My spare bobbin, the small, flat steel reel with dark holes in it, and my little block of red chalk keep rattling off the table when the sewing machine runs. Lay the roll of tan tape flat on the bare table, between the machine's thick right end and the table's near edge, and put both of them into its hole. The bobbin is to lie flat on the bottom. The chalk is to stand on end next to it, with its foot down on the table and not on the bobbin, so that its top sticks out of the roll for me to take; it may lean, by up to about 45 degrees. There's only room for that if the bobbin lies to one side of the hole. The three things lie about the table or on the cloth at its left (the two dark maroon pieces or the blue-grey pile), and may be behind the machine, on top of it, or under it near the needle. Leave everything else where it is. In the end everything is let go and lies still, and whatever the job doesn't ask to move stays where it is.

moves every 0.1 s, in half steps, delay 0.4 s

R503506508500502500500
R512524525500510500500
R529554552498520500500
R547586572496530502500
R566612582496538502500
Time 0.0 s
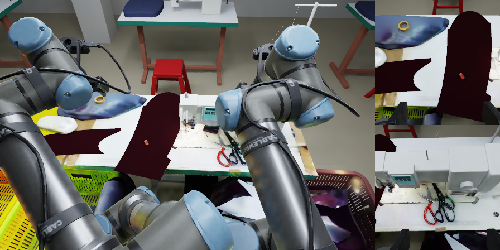C547 R554626395503588548600500494088 L421624401501587549600500497088

R586636580496546502500
R603656569498550502500
R615670549498552502500
R621674527498552502500
R621672503498552502500
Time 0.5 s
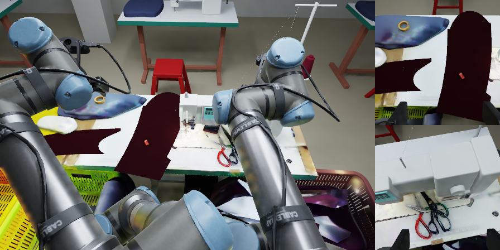C547 R563642408511588545597501474088 L421624401501587549600500497088

R615662481498548502500
R603644466498544500500
R585618460498536500500
R563590462500528500500
R538556474500516500500
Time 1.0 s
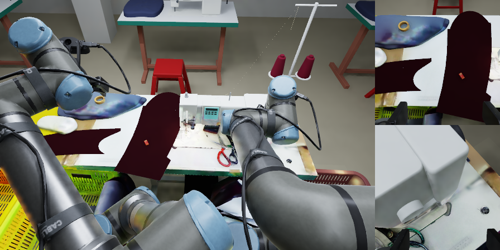C547 R589681416527589536578502437088 L421624401501587549600500497088

R517524488500508500500
R506506497
hold
hold
hold
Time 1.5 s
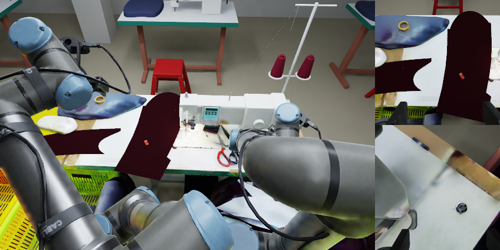C547 R605703409534590529561502421088 L421624401501587549600500497088

hold
R522528500498510500500
R562582498496530498500
R578606493496538498500
R550570493498524498500
R514520497500506500500
hold
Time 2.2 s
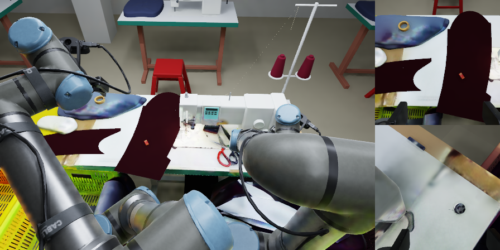C547 R606704409534590528560502420088 L421624401501587549600500497088

hold
hold
hold
hold
hold
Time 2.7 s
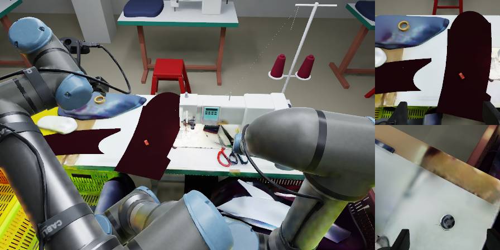C547 R616718408539590520546500411088 L421624401501587549600500497088

hold
R504506502500500500483
R508514503500500500483
R510520503500500500484
R506514501
R506514501500500500483
R508516501500500500483
R510522503500500500484
R510520503500500500484
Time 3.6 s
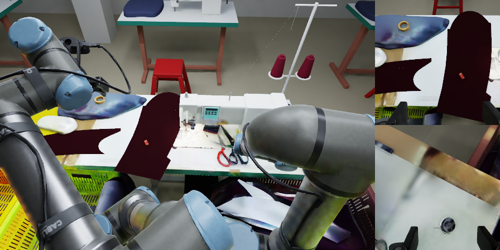C547 R617720408539590521547500411071 L421624401501587549600500497088

R510522503500502500485
R510522503500502500486
R506514503
R506512501
R504514502
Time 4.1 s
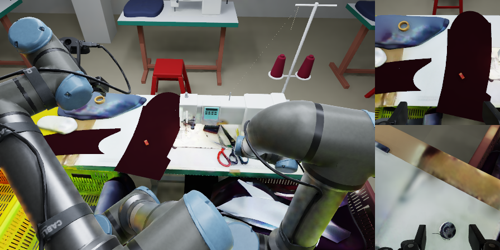C547 R618723409539590521547500412053 L421624401501587549600500497088

R506518501
R506516501
R504514500
R502512500
R500510500
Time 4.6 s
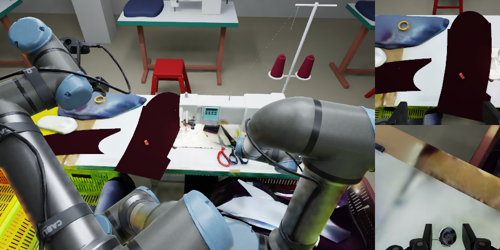C547 R620727409539590521546500411039 L421624401501587549600500497088

R500510498
R500512498
R500512498
R500512498
R502510498
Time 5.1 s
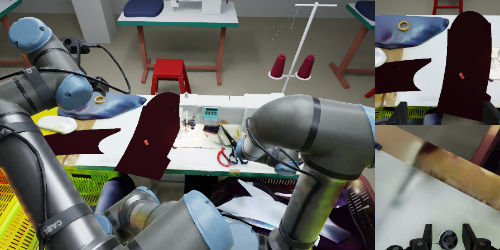C547 R621729409539590521546501411039 L421624401501587549600500497088

R502508498
R500508498
R500508498
R500510498
R500500500500500500500
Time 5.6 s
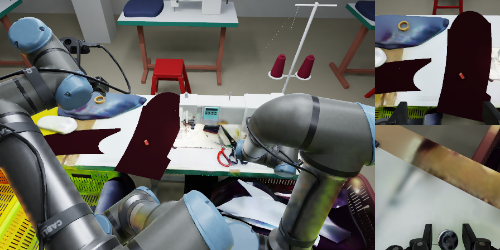C547 R621731409539590521546501411039 L421624401501587549600500497088

R500500500
R500504500
R500500502
hold
R500498500
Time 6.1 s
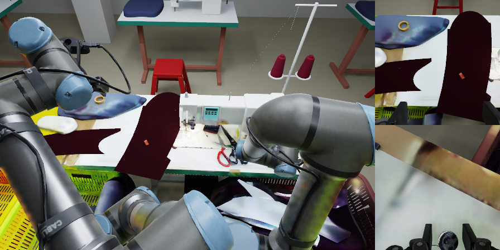C547 R621730410539589521546501411039 L421624401501587549600500497088

hold
hold
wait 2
R500500500500500500461
R500500500500500500461
R500500500500500500462
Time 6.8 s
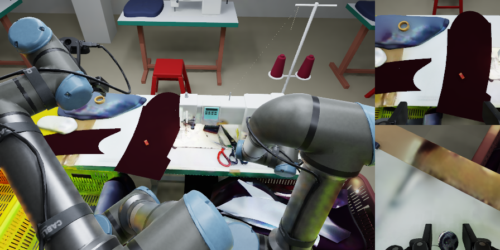C547 R621730410539590521546501411039 L421624401501587549600500497088

R500500500500500500478
R500500500500500500478
R500500500500500500478
hold
hold
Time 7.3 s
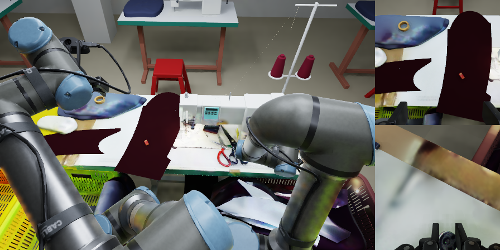C547 R621730410539589521546501411022 L421624401501587549600500497088

hold
hold
R484468496
R467438493
R443424493
R433436496
R454462498
R482484498
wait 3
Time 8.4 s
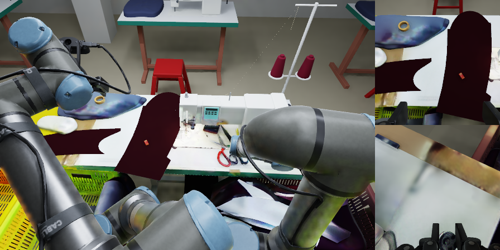C547 R611718409539589521546501411022 L421624401501587549600500497088

R470510501
R408524505
R356536505498500500490
R371530500
R433516496
R484504498
hold
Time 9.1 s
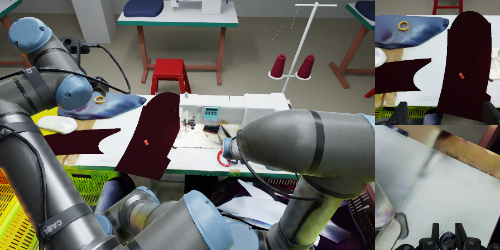C547 R600720409539590521546501411022 L421624401501587549600500497088

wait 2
R500508500
R500516500
R500520500
R500516498
R500514498
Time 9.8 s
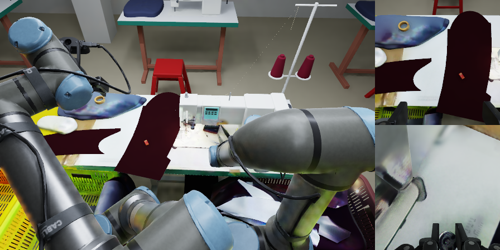C547 R588723409539590520546500411022 L421624401501587549600500497088

R500514500
R500514500
R500514500
R500512500
R500510500
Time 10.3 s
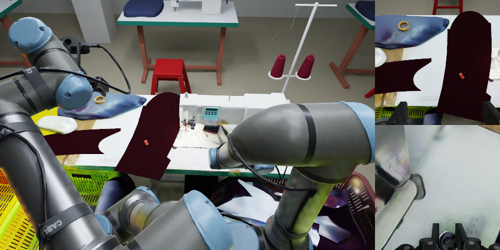C547 R588726409539590520546500411022 L421624401501587549600500497088

R500506500
R500506498
R500508500
R500506500
R500506500
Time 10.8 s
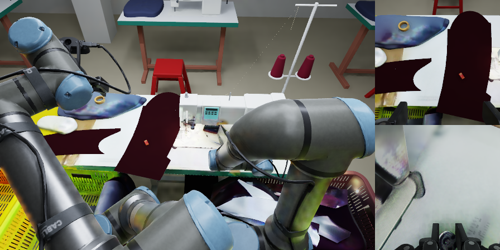C547 R588729409539590520546500411022 L421624401501587549600500497088

R500504500
R500506500
R500506500
R500506500
R500506500
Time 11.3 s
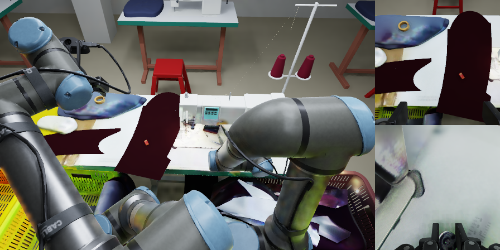C547 R588730409539590520546500411022 L421624401501587549600500497088

R500508498
R500500500
R500500500500500500490
R500498500
hold
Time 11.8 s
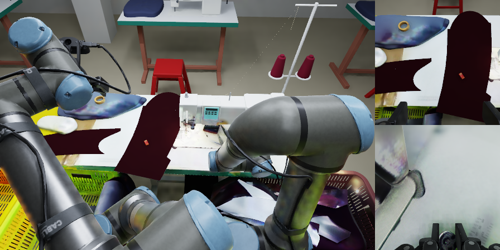C547 R588730409539589521546501411022 L421624401501587549600500497088

hold
hold
hold
hold
hold
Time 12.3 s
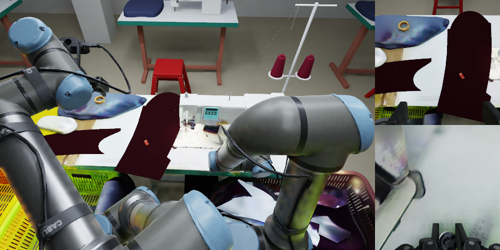C547 R588730409539589521546501411022 L421624401501587549600500497088

hold
R500500500500500500516
R500500500500500500516
R500500500500500500516
R500500500500500500510
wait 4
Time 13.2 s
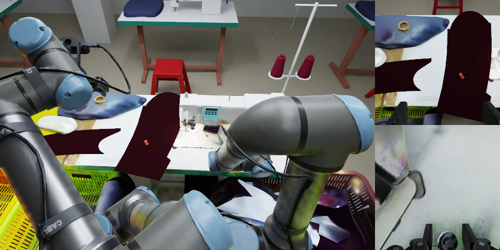C547 R588730410539589521546501411038 L421624401501587549600500497088

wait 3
R500476496
R497452492500496500500
R529428485500484500500
R560422480500474500500
R586420476500468500500
R586422478500468500500
R588424478498466502500
R588422478498466502500
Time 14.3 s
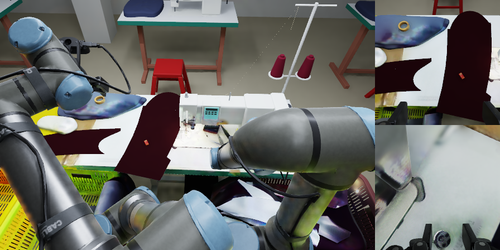C547 R591721408538589523551501414039 L421624401501587549600500497088

R588422476500466500500
R588424476500468500500
R590424475500468500500
R590422477500466502500
R588424476500466500500
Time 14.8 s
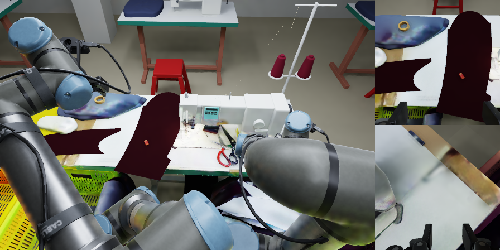C547 R611703402530590532572500430039 L421624401501587549600500497088

R588424478500466500500
R588426476498468500500
R588426476498468502500
R588426476498468502500
R588426478500466500500
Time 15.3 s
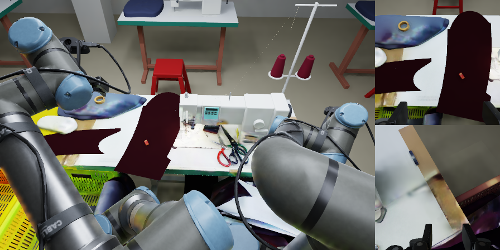C547 R632685397521590539588501452039 L421624401501587549600500497088

R557456487500478500500
R524484494500490500500
R498504500
hold
hold
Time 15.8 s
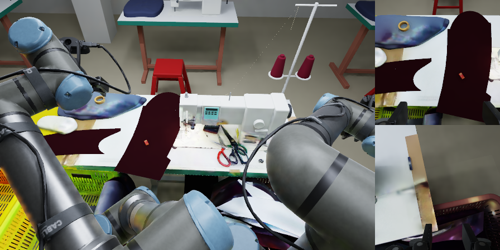C547 R652667392510590542597500476039 L421624401501587549600500497088

L494500505
L482502520498496500500
L462504542496490498500
L444508566496484496500
L428516587494482497500
L416528608494478499500
L408544629492474499500
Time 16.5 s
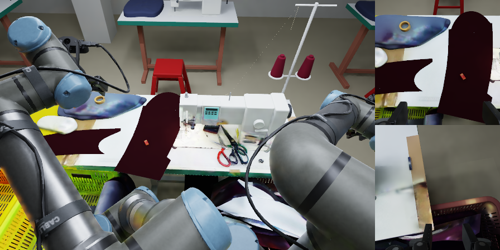C547 R653666391509590542598501478039 L419624404501587548600500498088

L405560644494470499500
L406580659494470497500
L411602669494468499500
L420624674494466499500
L432642671496464500500
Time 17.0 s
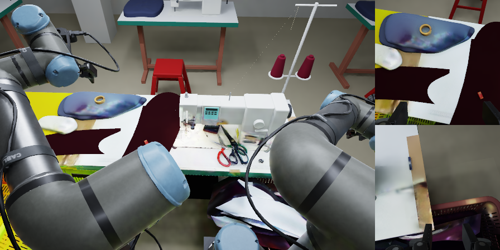C547 R653666392509590542598501478039 L403629423495590544599499513088

L445658666498466502500
L460670656500468502500
L473676641500470502500
L485674622502470502500
L496666603502474504500
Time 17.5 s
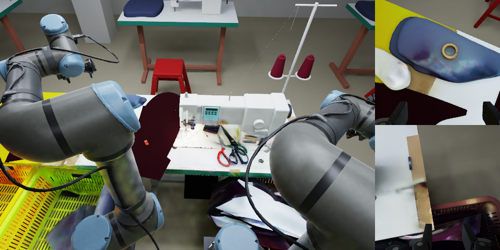C547 R653667392509590542598501478039 L382657466484592537591499541088

L502650584502478504500
L506628564502482504500
L508596543502486502500
L506560526502492500500
L503526512
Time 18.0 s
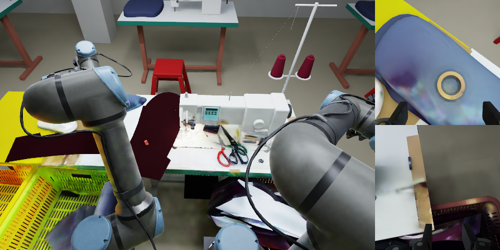C547 R653667392509590542598501478039 L377696495474591533579500561088

L500506504
hold
hold
hold
hold
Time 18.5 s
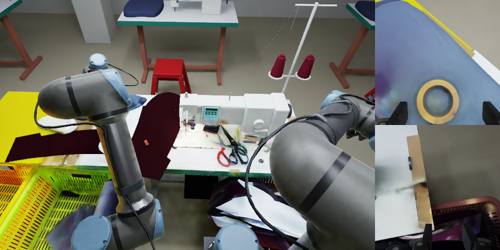C547 R653667392509590542598501478039 L378712503471590532574500567088

L494508501500500500493
L488512501500500500493
L484514501500500500494
L486516501
L490518501
L490518501
L494520499
L496522498
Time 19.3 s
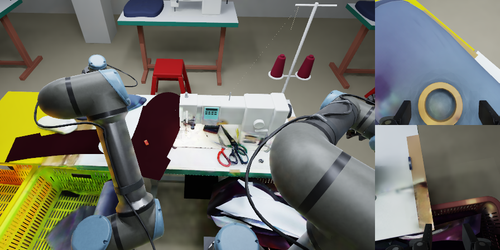C547 R653667392509590542598501478039 L377714503471590532574500567081

L500516498
L500512498
L500508498
L500510500
L498510500
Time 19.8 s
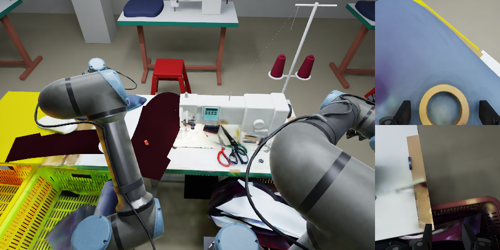C547 R653667392509590542598501478039 L376718503471590532574500567081

L498510500
L498508500
L500510498
L500510498
L500512496
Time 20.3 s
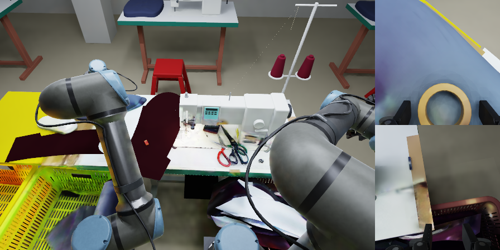C547 R653667392509590542598501478039 L376720503471590532574500567081

L500514496
L500514496
L500516496
L500516496
L500516496
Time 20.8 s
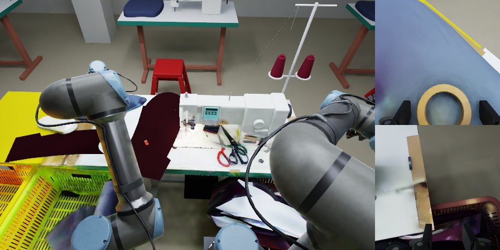C547 R653667392509590542598501478039 L375721503471590533574499567081

L500514496
L500514496
L500512496
L502502496
L503492494
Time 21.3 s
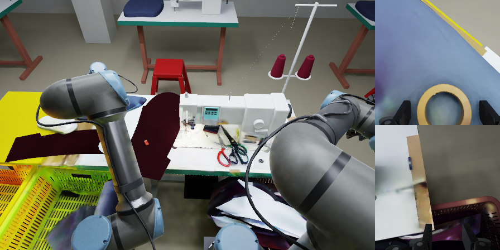C547 R653667392509590542598501478039 L375723503471590533574499567081

L503488492
L501490494
L500494498
hold
hold
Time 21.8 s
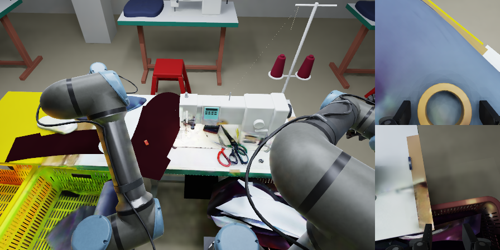C547 R653667392509590542598501478039 L376723503471590532574500567081

hold
hold
hold
hold
L500492500
L500484500
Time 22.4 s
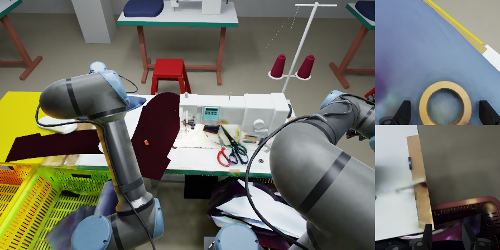C547 R653667392509590542598501478039 L376723502471590532574500567081

L500486502500500502460
L500492502500500502460
L500498502500500500460
L500500502500500500460
L500500502500500500460
L498498502500500500460
L500500502500500500460
hold
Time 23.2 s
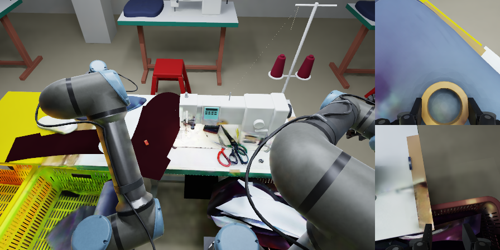C547 R653667392509590542598501478039 L376721502471590532574500567055

hold
hold
hold
L509478493
L519452486
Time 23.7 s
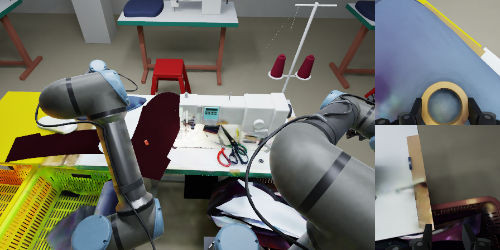C547 R653667392509590542598501478039 L376720502470590532574500567055

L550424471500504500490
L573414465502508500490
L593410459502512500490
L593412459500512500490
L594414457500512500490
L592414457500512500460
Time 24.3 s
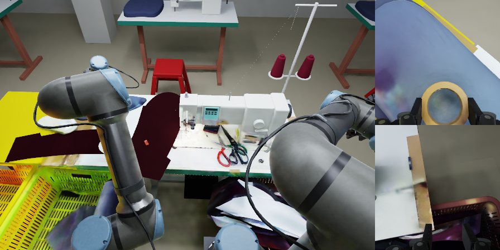C547 R653667392509590542598501478039 L381712499471590532575500566055

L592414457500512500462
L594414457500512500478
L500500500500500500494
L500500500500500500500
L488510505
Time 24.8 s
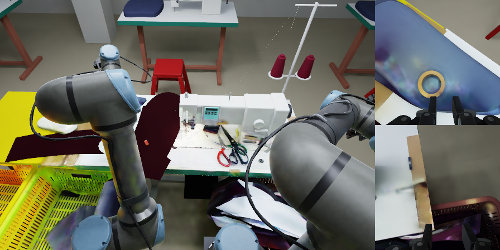C547 R653667392509590542598501478039 L403692490474590535581500559014

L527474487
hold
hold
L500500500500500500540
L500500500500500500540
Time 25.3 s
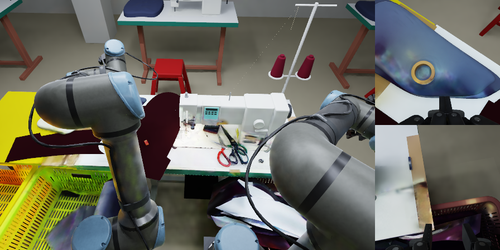C547 R653667392509590542598501478039 L409687487475590536582500557000

L500500498500500500540
L500500498500500500540
L500500500500500500540
L498496502500500500540
L498496500500500500527
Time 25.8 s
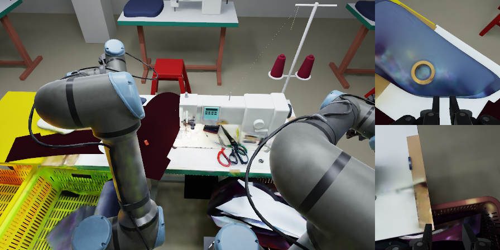C547 R653667392509590542598501478039 L410687487475590536582500557021

L500500500500500500514
hold
hold
hold
hold
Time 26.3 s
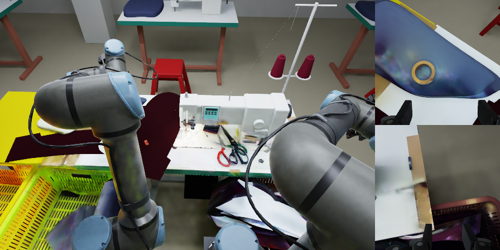C547 R653667392509590542598501478039 L409687487475590536582500557079

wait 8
L477532510
L430604529
L387668539
L396658528
L445586511
L484522501
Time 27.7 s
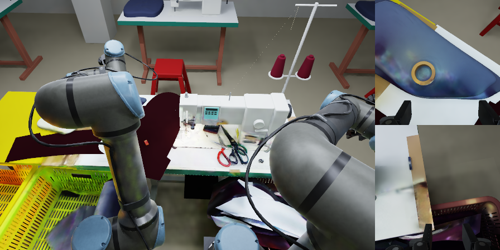C547 R653667392509590542598501478039 L407691488475590536582500557080

hold
hold
hold
L497504506
L493508511
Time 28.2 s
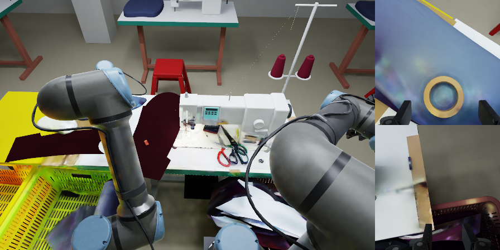C547 R653667392509590542598501478039 L392713492475590536582500557080

L491510513
L493510511
L495512509
L495512509
L495512507
L495510507
L496510504
L496508504
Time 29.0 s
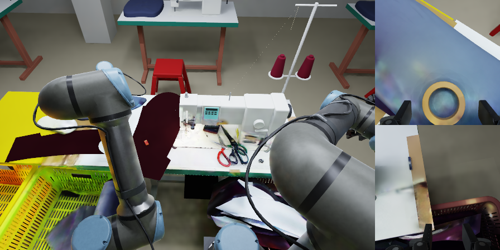C547 R653667392509590542598501478039 L391716494475590536582500557080

L498508502
L498508502
L498508502
L498508502
L498506502
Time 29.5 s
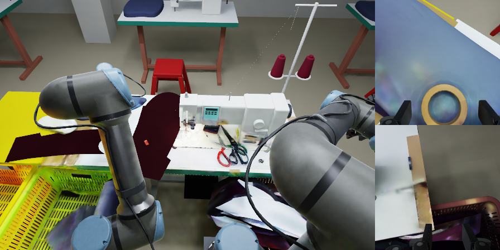C547 R653667392509590542598501478039 L390718495475590536582500557080

L498506502
L498506502
L498506502
L500506502
L500506502
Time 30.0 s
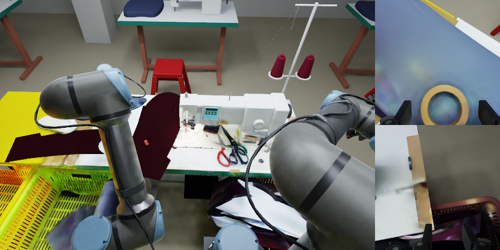C547 R653667392509590542598501478039 L390719495475590536582500557080

L500506502
L500506500
L500506500
L500506500
L500506502
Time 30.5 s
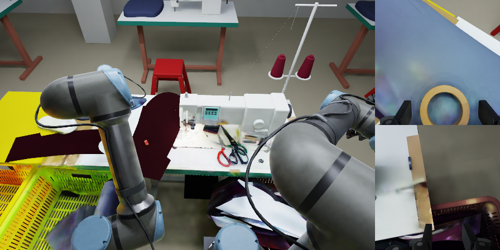C547 R653667392509590542598501478039 L390721496475590536582500557080

L500504500500500500460
L500502500500500500460
L498500500500500500460
L500500502500500500460
L500500500500500500460
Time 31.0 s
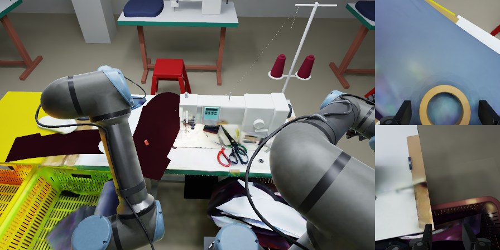C547 R653667392509590542598501478039 L390722496475590536582500557080

L500500500500500500460
L500500500500500500460
hold
hold
hold
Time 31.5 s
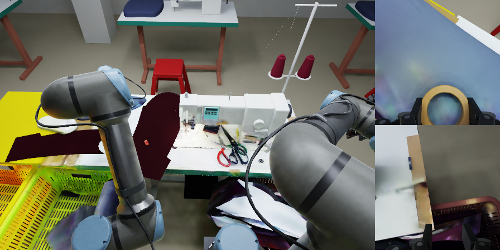C547 R653667392509590542598501478039 L390722496475590536582500557054

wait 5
L505476491
L512452483
L530424453
L544414432502504500490
L552410415
L552412417500506500490
L554414417500504502490
L554412417500506502490
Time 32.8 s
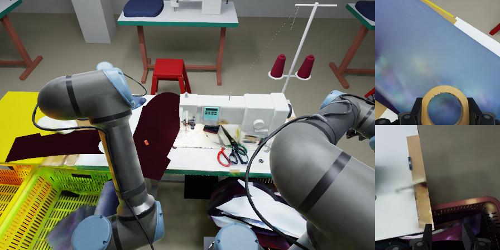C547 R653667392509590542598501478039 L392715493476590536582500557054

L554412415
L552412415500506500490
L552414415
L552414415502506500490
L554414415
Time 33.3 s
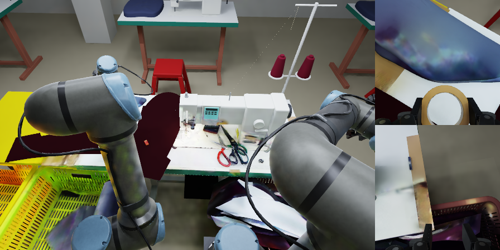C547 R653667392509590542598501478039 L405693471477590537585500553054

L554414415500506500490
L554414415
L554414415500506500490
L554416415
L554416415502506500490
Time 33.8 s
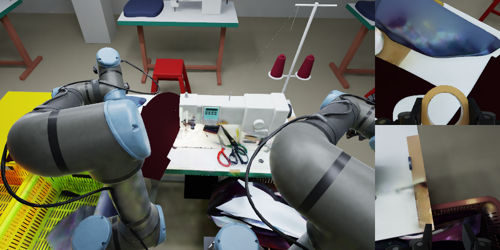C547 R653667392509590542598501478039 L417674451478590538587500550054

L533446445
L514478477
hold
hold
hold
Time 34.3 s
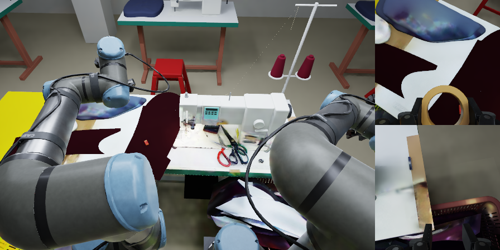C547 R653667392509590542598501478039 L430655432480590539589500547054

hold
L510504501
L535514505498500500490
L573530509496498498490
L611546510
L645560502496498496490
L670570492
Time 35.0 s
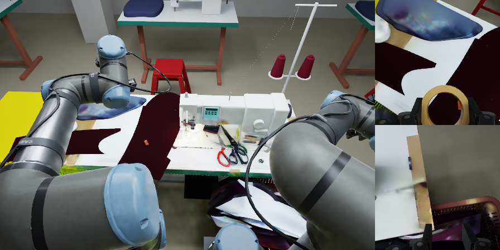C547 R653667392509590542598501478039 L432654431480590539589500546054

L689580476
L697582459498498500490
L697586439
L690582426502498502490
L675576415504500504490
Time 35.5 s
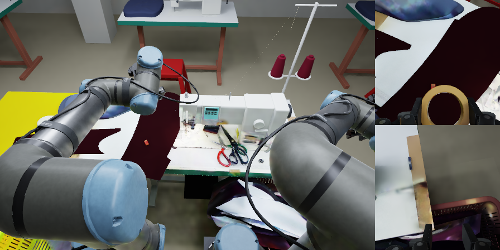C547 R653667392509590542598501478039 L462667431481591536588499547054

L652570411506500503490
L623558418
L592542433506500501490
L554526457
L524510482
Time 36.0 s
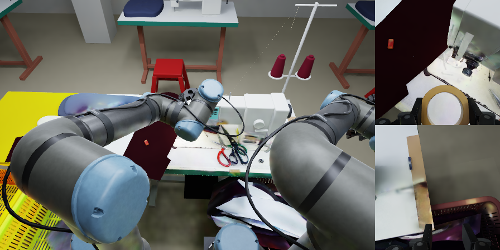C547 R653667392509590542598501478039 L505685416480591537588500548054

L504502496
hold
hold
hold
L515502507
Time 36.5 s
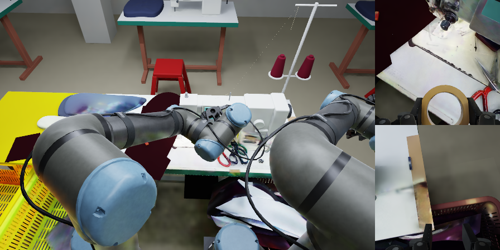C547 R653667392509590542598501478039 L521693404479590539588500548054

L552510519
L608526534
L656548540498502500490
L690572536
L705594523
L701608505
L680610491
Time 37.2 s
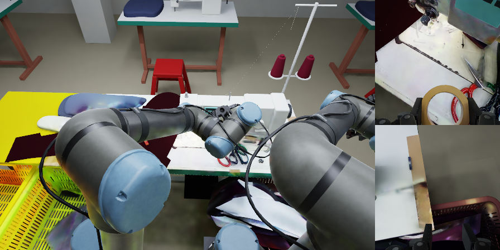C547 R653667392509590542598501478039 L533696408479590539588500548054

L641598483500502500490
L589568484
L537532490
L510508499
hold
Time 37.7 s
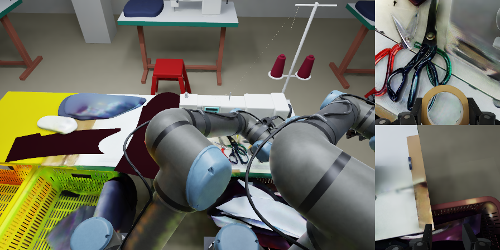C547 R653667392509590542598501478039 L577717411480590539588500547054

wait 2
L502510500
L504516498
L506520497
L506520497
L506520499
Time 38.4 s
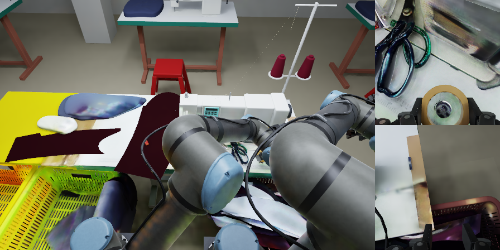C547 R653667392509590542598501478039 L585723409480590539589500546054

L504520500
L502514500
L502512500
L500514500
L500514500
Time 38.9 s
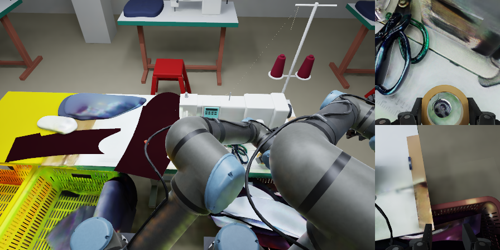C547 R653667392509590542598501478039 L586728409480590539589500546054

L500510500
L500510498
L500510498
L500510498
L500510500
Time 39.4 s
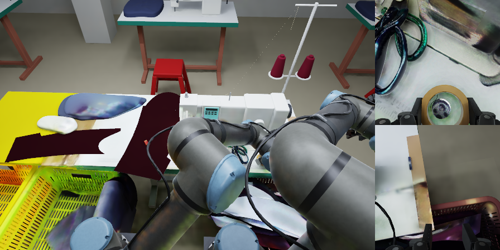C547 R653667392509590542598501478039 L586730409480590539589500546054

L500510500
L500510500
L498514498
L500500500
hold
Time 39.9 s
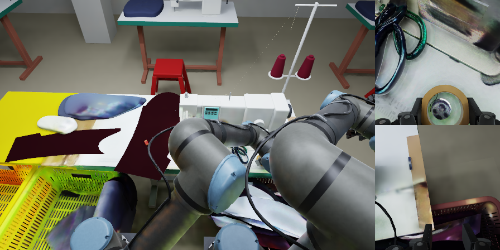C547 R653667392509590542598501478039 L586732409480590539589500546054

hold
hold
L502502502
L500500500
hold
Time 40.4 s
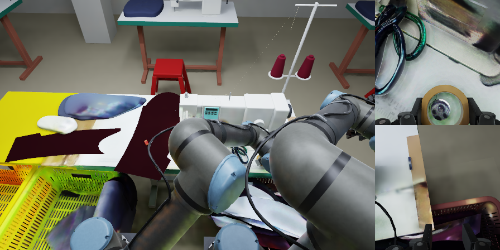C547 R653667392509590542598501478039 L586731409480590540589499546054

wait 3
L502496500
L504496502
L506496501
L508498501
L506500499
L506502497
L506504497
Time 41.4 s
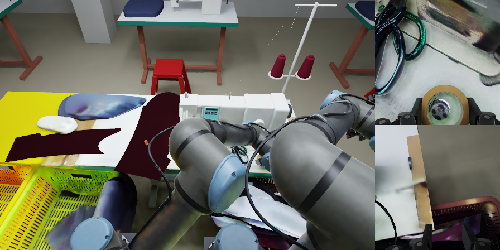C547 R653667392509590542598501478039 L587731410480590539589500546054

L506504499
L504504500
hold
hold
hold
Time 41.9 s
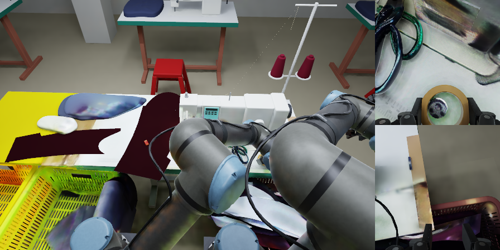C547 R653667392509590542598501478039 L588731410480590539589500546054

hold
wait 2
L500500500500500500518
L500500500500500500518
L500500500500500500518
L500500500500500500513
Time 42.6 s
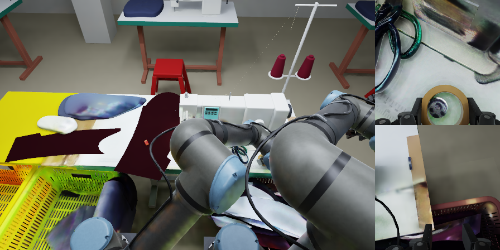C547 R653667392509590542598501478039 L588731410480590539589500546054

hold
hold
hold
hold
hold
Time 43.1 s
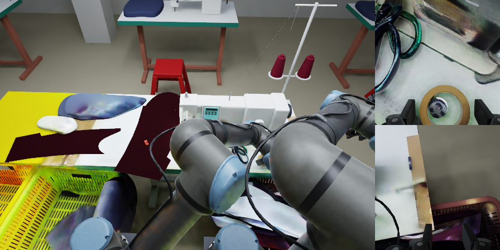C547 R653667392509590542598501478039 L588731410480590539589500546072

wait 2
L491468495504500502466
L483436492508500503466
L459420496517498508467
L442428505521498510484
L454458506515498509500
L482478504506500501500
L500496502
hold
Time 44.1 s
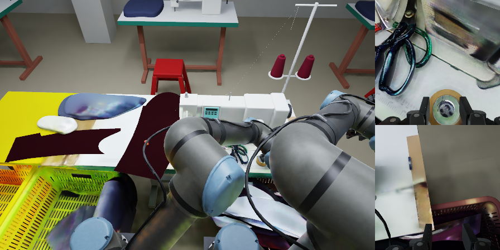C547 R653667392509590542598501478039 L583722409476586545588500547039

hold
hold
hold
L490500505502500500500
L467502517504500502500
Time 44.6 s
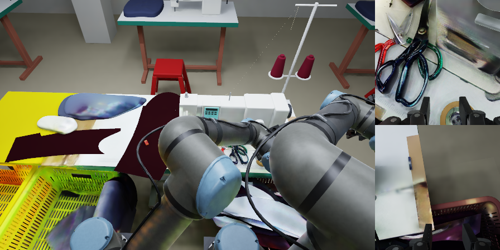C547 R653667392509590542598501478039 L580718409475584548588500547038

L431504535508502503500
L396504546513502505500
L364504549517500506500
L344500545519498508500
L328494534519498510500
L327490520517498510500
L334486508515498511500
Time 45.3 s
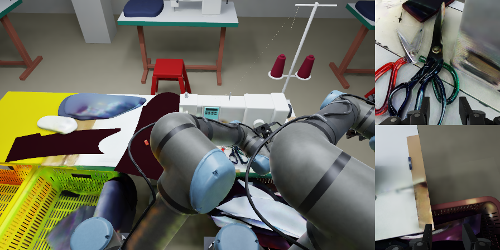C547 R653667392509590542598501478039 L566719416473580553589499546038

L353486498513496511500
L385486493511496509500
L427492493507498505500
L468496497
L492500499
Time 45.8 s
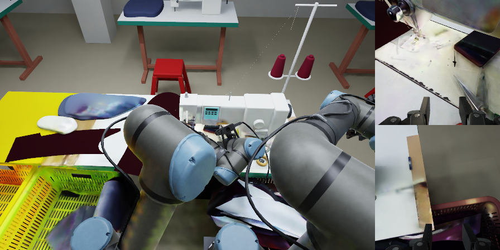C547 R653667392509590542598501478039 L527717421466570563588499548038

hold
hold
hold
L492502505
L467508515
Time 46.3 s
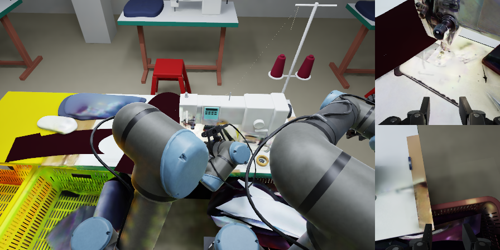C547 R653667392509590542598501478039 L515716420463566565587500549038

L432518526498498498500
L399528536
L373530538496498496500
L357526536
L346520527
L347508516502500502500
L352502506
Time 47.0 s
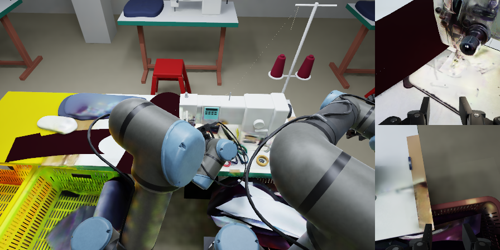C547 R653667392509590542598501478039 L502719425464567565587499549038

L367496496504502504500
L387494491504502504500
L415490490504502504500
L447494493502500504500
L480498496
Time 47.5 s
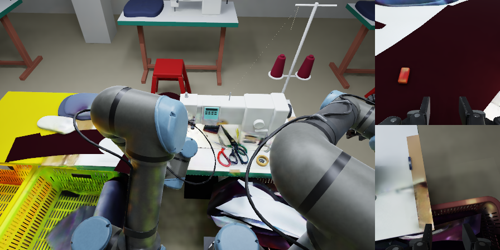C547 R653667392509590542598501478039 L467721430464567565587499549038

L496500498
hold
hold
hold
L496508504
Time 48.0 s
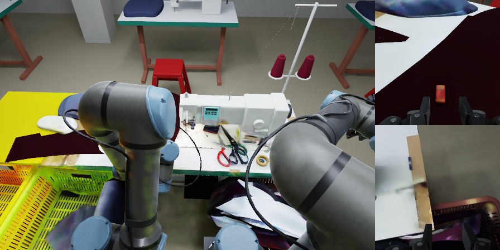C547 R653667392509590542598501478039 L453720428462564567587500549038

L493512509
L491514513500502500500
L491514513
L491516513
L491514513500502500500
L491514513
L489514513
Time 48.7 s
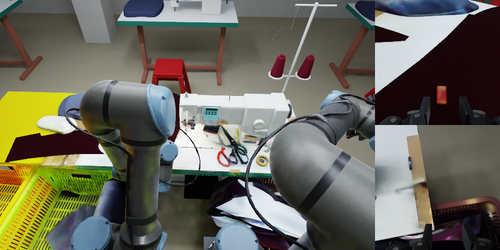C547 R653667392509590542598501478039 L452722430463564567588500548038

L491516513500502500500
L491516513
L495516511
L495516511
L497510506
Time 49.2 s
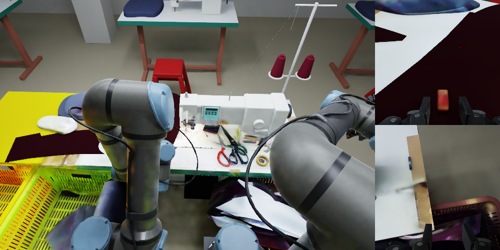C547 R653667392509590542598501478039 L449725432464564568588500547038

L496508504
L498506502
L498508504
L498508504
L498508504
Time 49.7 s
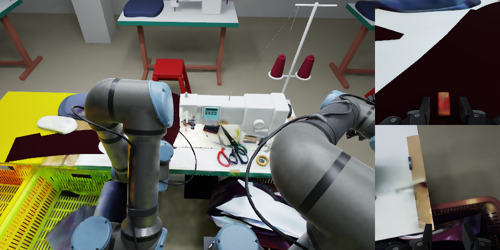C547 R653667392509590542598501478039 L448728434464564568588500547038

L498508504
L498506504
L498508504
L498510502
L498512502
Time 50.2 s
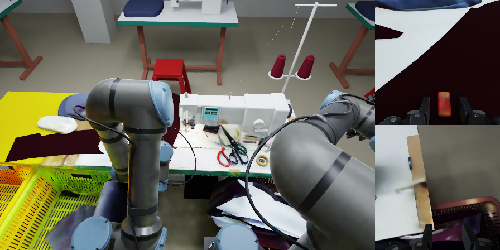C547 R653667392509590542598501478039 L448729435464564568588500547038

L500500500
L500500500500500500500
L500498500
hold
L500500498
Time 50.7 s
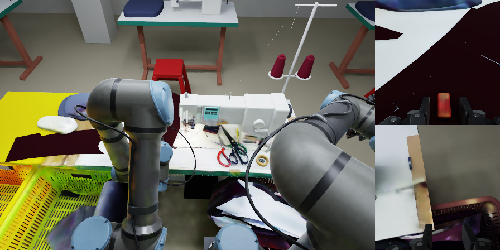C547 R653667392509590542598501478039 L447730436464563568588500547038

L502498498
hold
hold
hold
hold
L500498500500500500462
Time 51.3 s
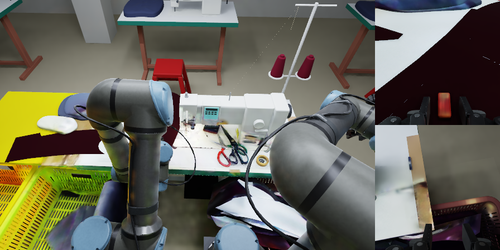C547 R653667392509590542598501478039 L448729436464563569588500547038

L500500500500500500462
L500500500500500500463
L500500500500500500480
L500500500500500500486
L500500500500500500486
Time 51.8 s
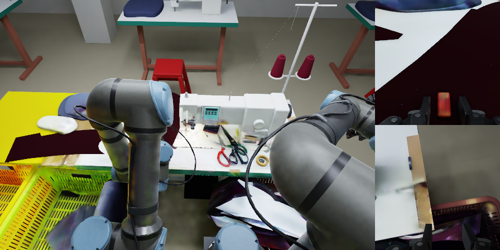C547 R653667392509590542598501478039 L448729436464563568588500547029

L500500500500500500486
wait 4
L504476484
L511450469
L508430455
L504430453
L499456470
L501480488
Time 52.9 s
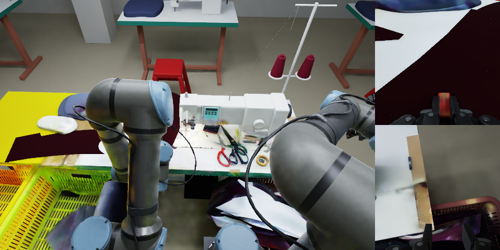C547 R653667392509590542598501478039 L448729435464564568588500547015

hold
hold
L514478497
L528458493500498498490
L559432482495490488490
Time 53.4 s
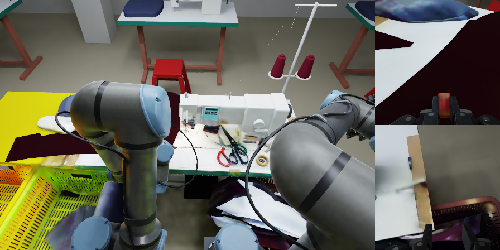C547 R653667392509590542598501478039 L449717427464563569588500547015

L580424470492482479490
L595416461490476475490
L595420459489474473490
L595422459487474473490
L595422459489476473490
L595422459489476473490
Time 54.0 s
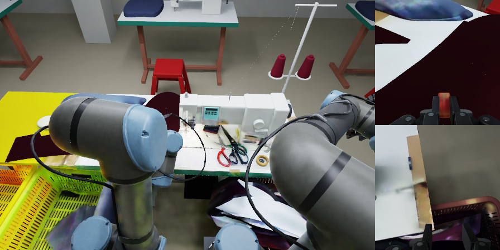C547 R653667392509590542598501478039 L460705423465569563584495553015

L595422459489476473490
L597422459487474473490
L597424459487476473490
L597424459487474473490
L595422459487476473490
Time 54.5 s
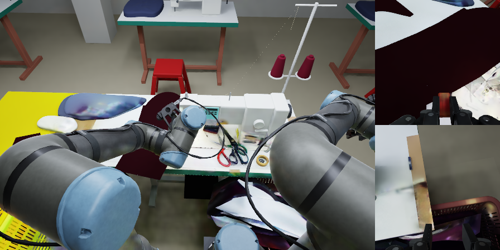C547 R653667392509590542598501478039 L482688413470582549570484570015

L560450474492484483490
L525480490497494492490
hold
hold
hold
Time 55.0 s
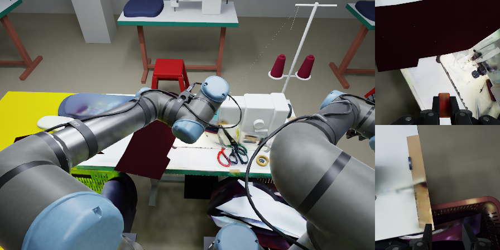C547 R653667392509590542598501478039 L504671404480591535550479584015

L508504503500498498490
L533514511499494492490
L570530522498486480490
L607546530497478470490
L636562533494472462490
L660576533492468459490
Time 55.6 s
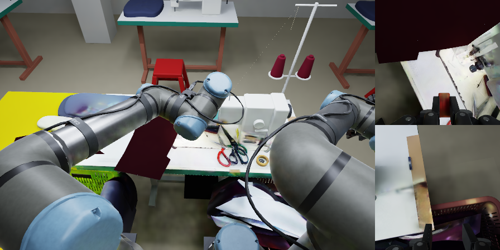C547 R653667392509590542598501478039 L506670404481592534548478585015

L676586530488466455490
L685594521484464455490
L684600511480464456490
L677602499476466458490
L662598491474468460490
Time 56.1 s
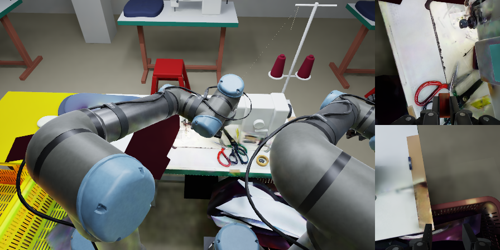C547 R653667392509590542598501478039 L534683410500596528523472593015

L643590485473472466490
L617576481475476474490
L587560482482484482490
L553538487489490489490
L522518494495496494490
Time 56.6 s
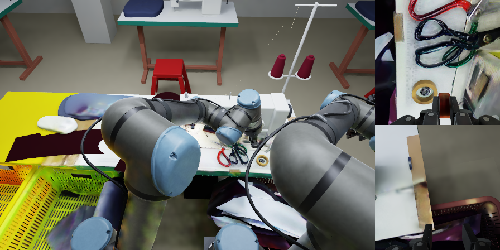C547 R653667392509590542598501478039 L575705412527595515489487599015

L506504499
hold
hold
hold
hold
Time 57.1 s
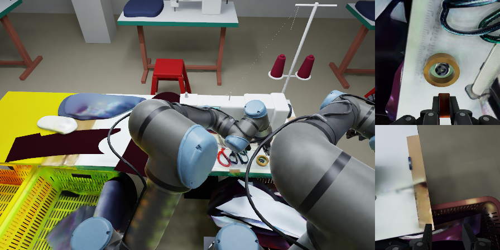C547 R653667392509590542598501478039 L589715409536593508478500598015

L500502500
L500506500
L500508500
L498508498
L498506498
L498508498
L500506500
L498506498
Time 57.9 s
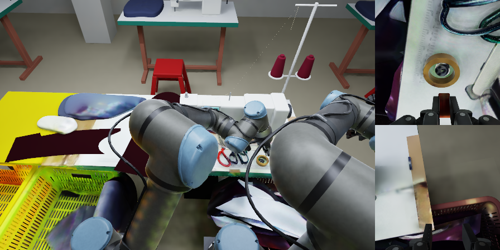C547 R653667392509590542598501478039 L590716409537593508478500598015

L498506498
L498506498
L500508500
L498508498
L498508498
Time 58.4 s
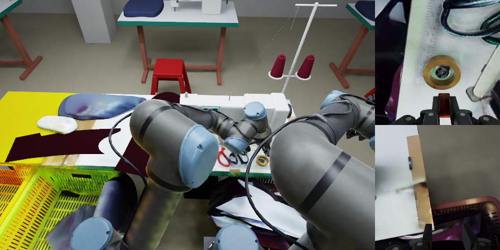C547 R653667392509590542598501478039 L589717408537593508478500598015

L498506498
L500504500
L500506498
L498508498
L498508498
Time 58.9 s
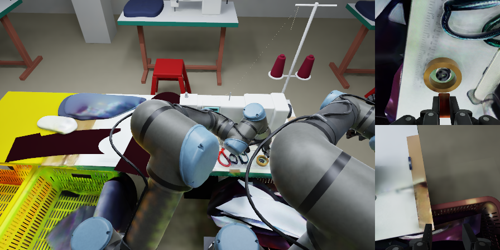C547 R653667392509590542598501478039 L589718408537593508478500598015

L498508498
L500508500
L500508498
L498508498
L498504498
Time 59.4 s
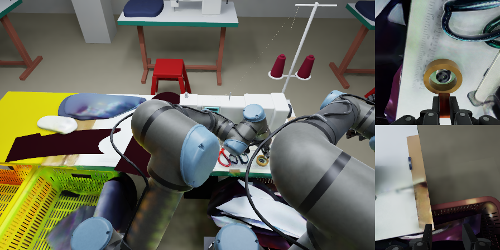C547 R653667392509590542598501478039 L589719408537593508478500598015

L498506498
L500506500
L500508500
L500508500
L500506500
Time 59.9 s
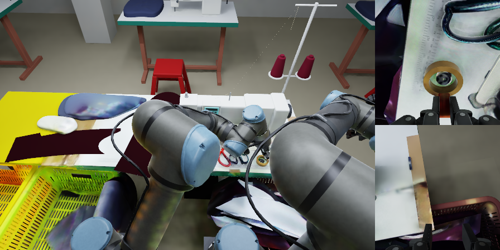C547 R653667392509590542598501478039 L589720408537593508478500598015

L500506498
L500506498
L500506498
L500508498
L500508498
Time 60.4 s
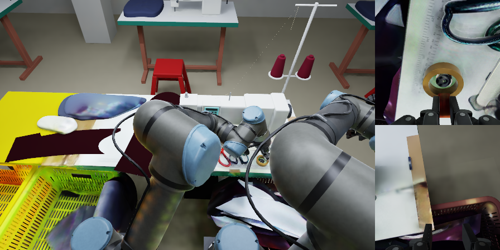C547 R653667392509590542598501478039 L589722408537593508478500598015

L500508498
L500508498
L500508498
L500508500
L500506500
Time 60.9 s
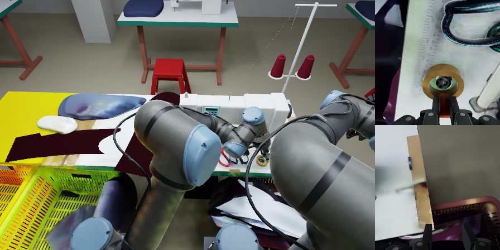C547 R653667392509590542598501478039 L589723408537593508478500598015

L500506498
L502504500
L504504500
L504504502
L506502501
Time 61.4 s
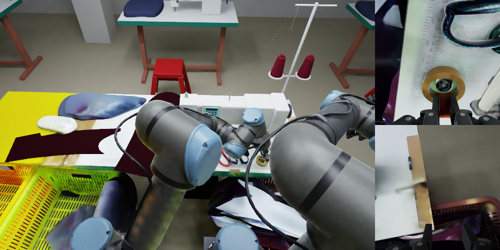C547 R653667392509590542598501478039 L589724408537593508478500598015

L504502502
hold
L502502500
L504502500
L506502499
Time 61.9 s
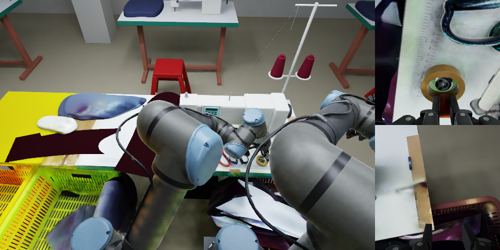C547 R653667392509590542598501478039 L590725409537593508478500598015

L504502502
L504502502
hold
L504500500
L504500500
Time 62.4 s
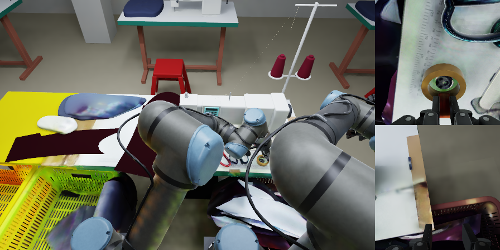C547 R653667392509590542598501478039 L591725409537593508478500598015

L506500501
L504502502
L506502501
hold
hold
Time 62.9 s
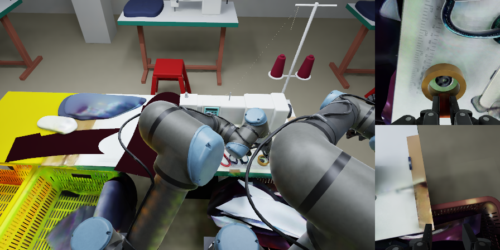C547 R653667392509590542598501478039 L592725409537593508478500598015

hold
hold
hold
L498502500
L498504500
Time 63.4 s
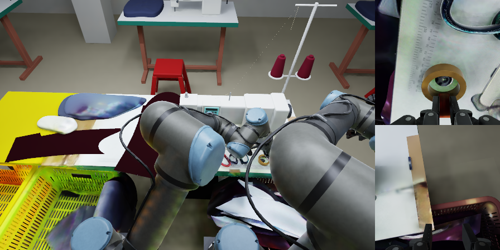C547 R653667392509590542598501478039 L593725409537593508478500598015

L498504500
L496506500
L496504500
L496504500
L498504500
L498506500
L498506500
L498504500
L498504500
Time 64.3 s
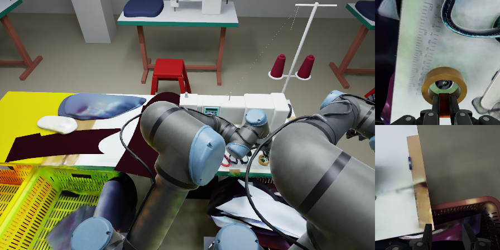C547 R653667392509590542598501478039 L593726409536593508478500598015

L498506500
L498504500
L496504500
L496504502
L498506502
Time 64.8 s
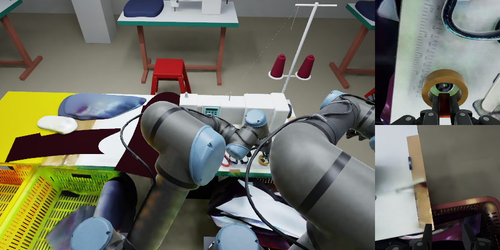C547 R653667392509590542598501478039 L592727409536593508478500598015

L500500500
hold
L500498500
hold
hold
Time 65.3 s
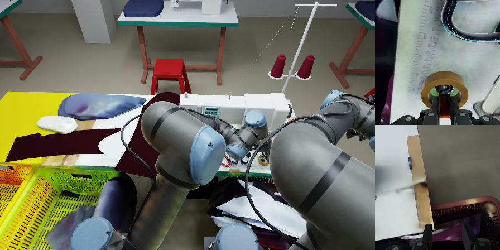C547 R653667392509590542598501478039 L592728409537593508478500598015

hold
hold
hold
hold
hold
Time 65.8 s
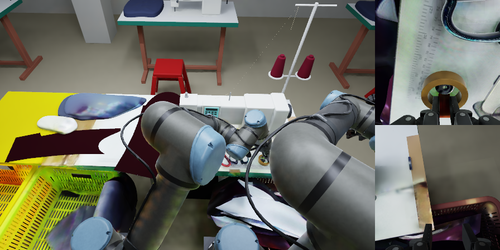C547 R653667392509590542598501478039 L592728409536593508478500598015

L500498500500500500516
L500498500500500500516
L500498500500500500516
L500500500500500500508
L500500500
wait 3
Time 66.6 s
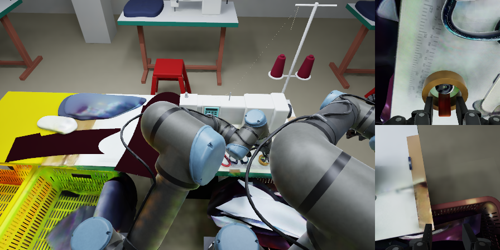C547 R653667392509590542598501478039 L592727409536593508478500598031

L500496500
L500492500
L498472498
L496454498
L490426499
L486410499
L482396500
L482398498
L488436499
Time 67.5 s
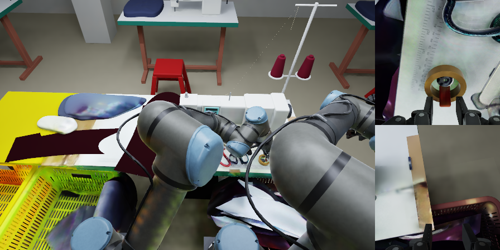C547 R653667392509590542598501478039 L592722408536593508478500598031

L496472500
hold
hold
hold
hold
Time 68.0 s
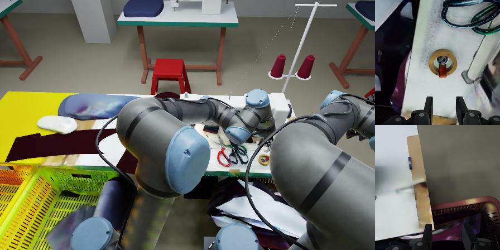C547 R653667392509590542598501478039 L589703408536593508478500598031

hold
hold
hold
hold
hold
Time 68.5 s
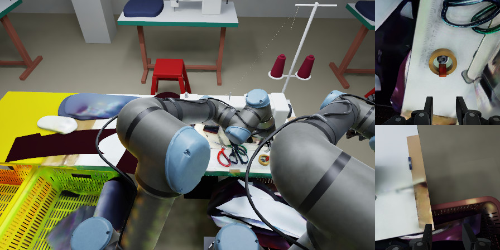C547 R653667392509590542598501478039 L589702408536593508478500598031

hold
hold
hold
hold
hold
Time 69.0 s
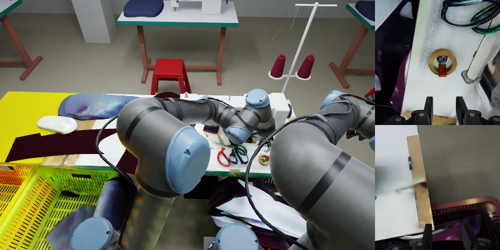C547 R653667392509590542598501478039 L589702408536593508478500598031

done
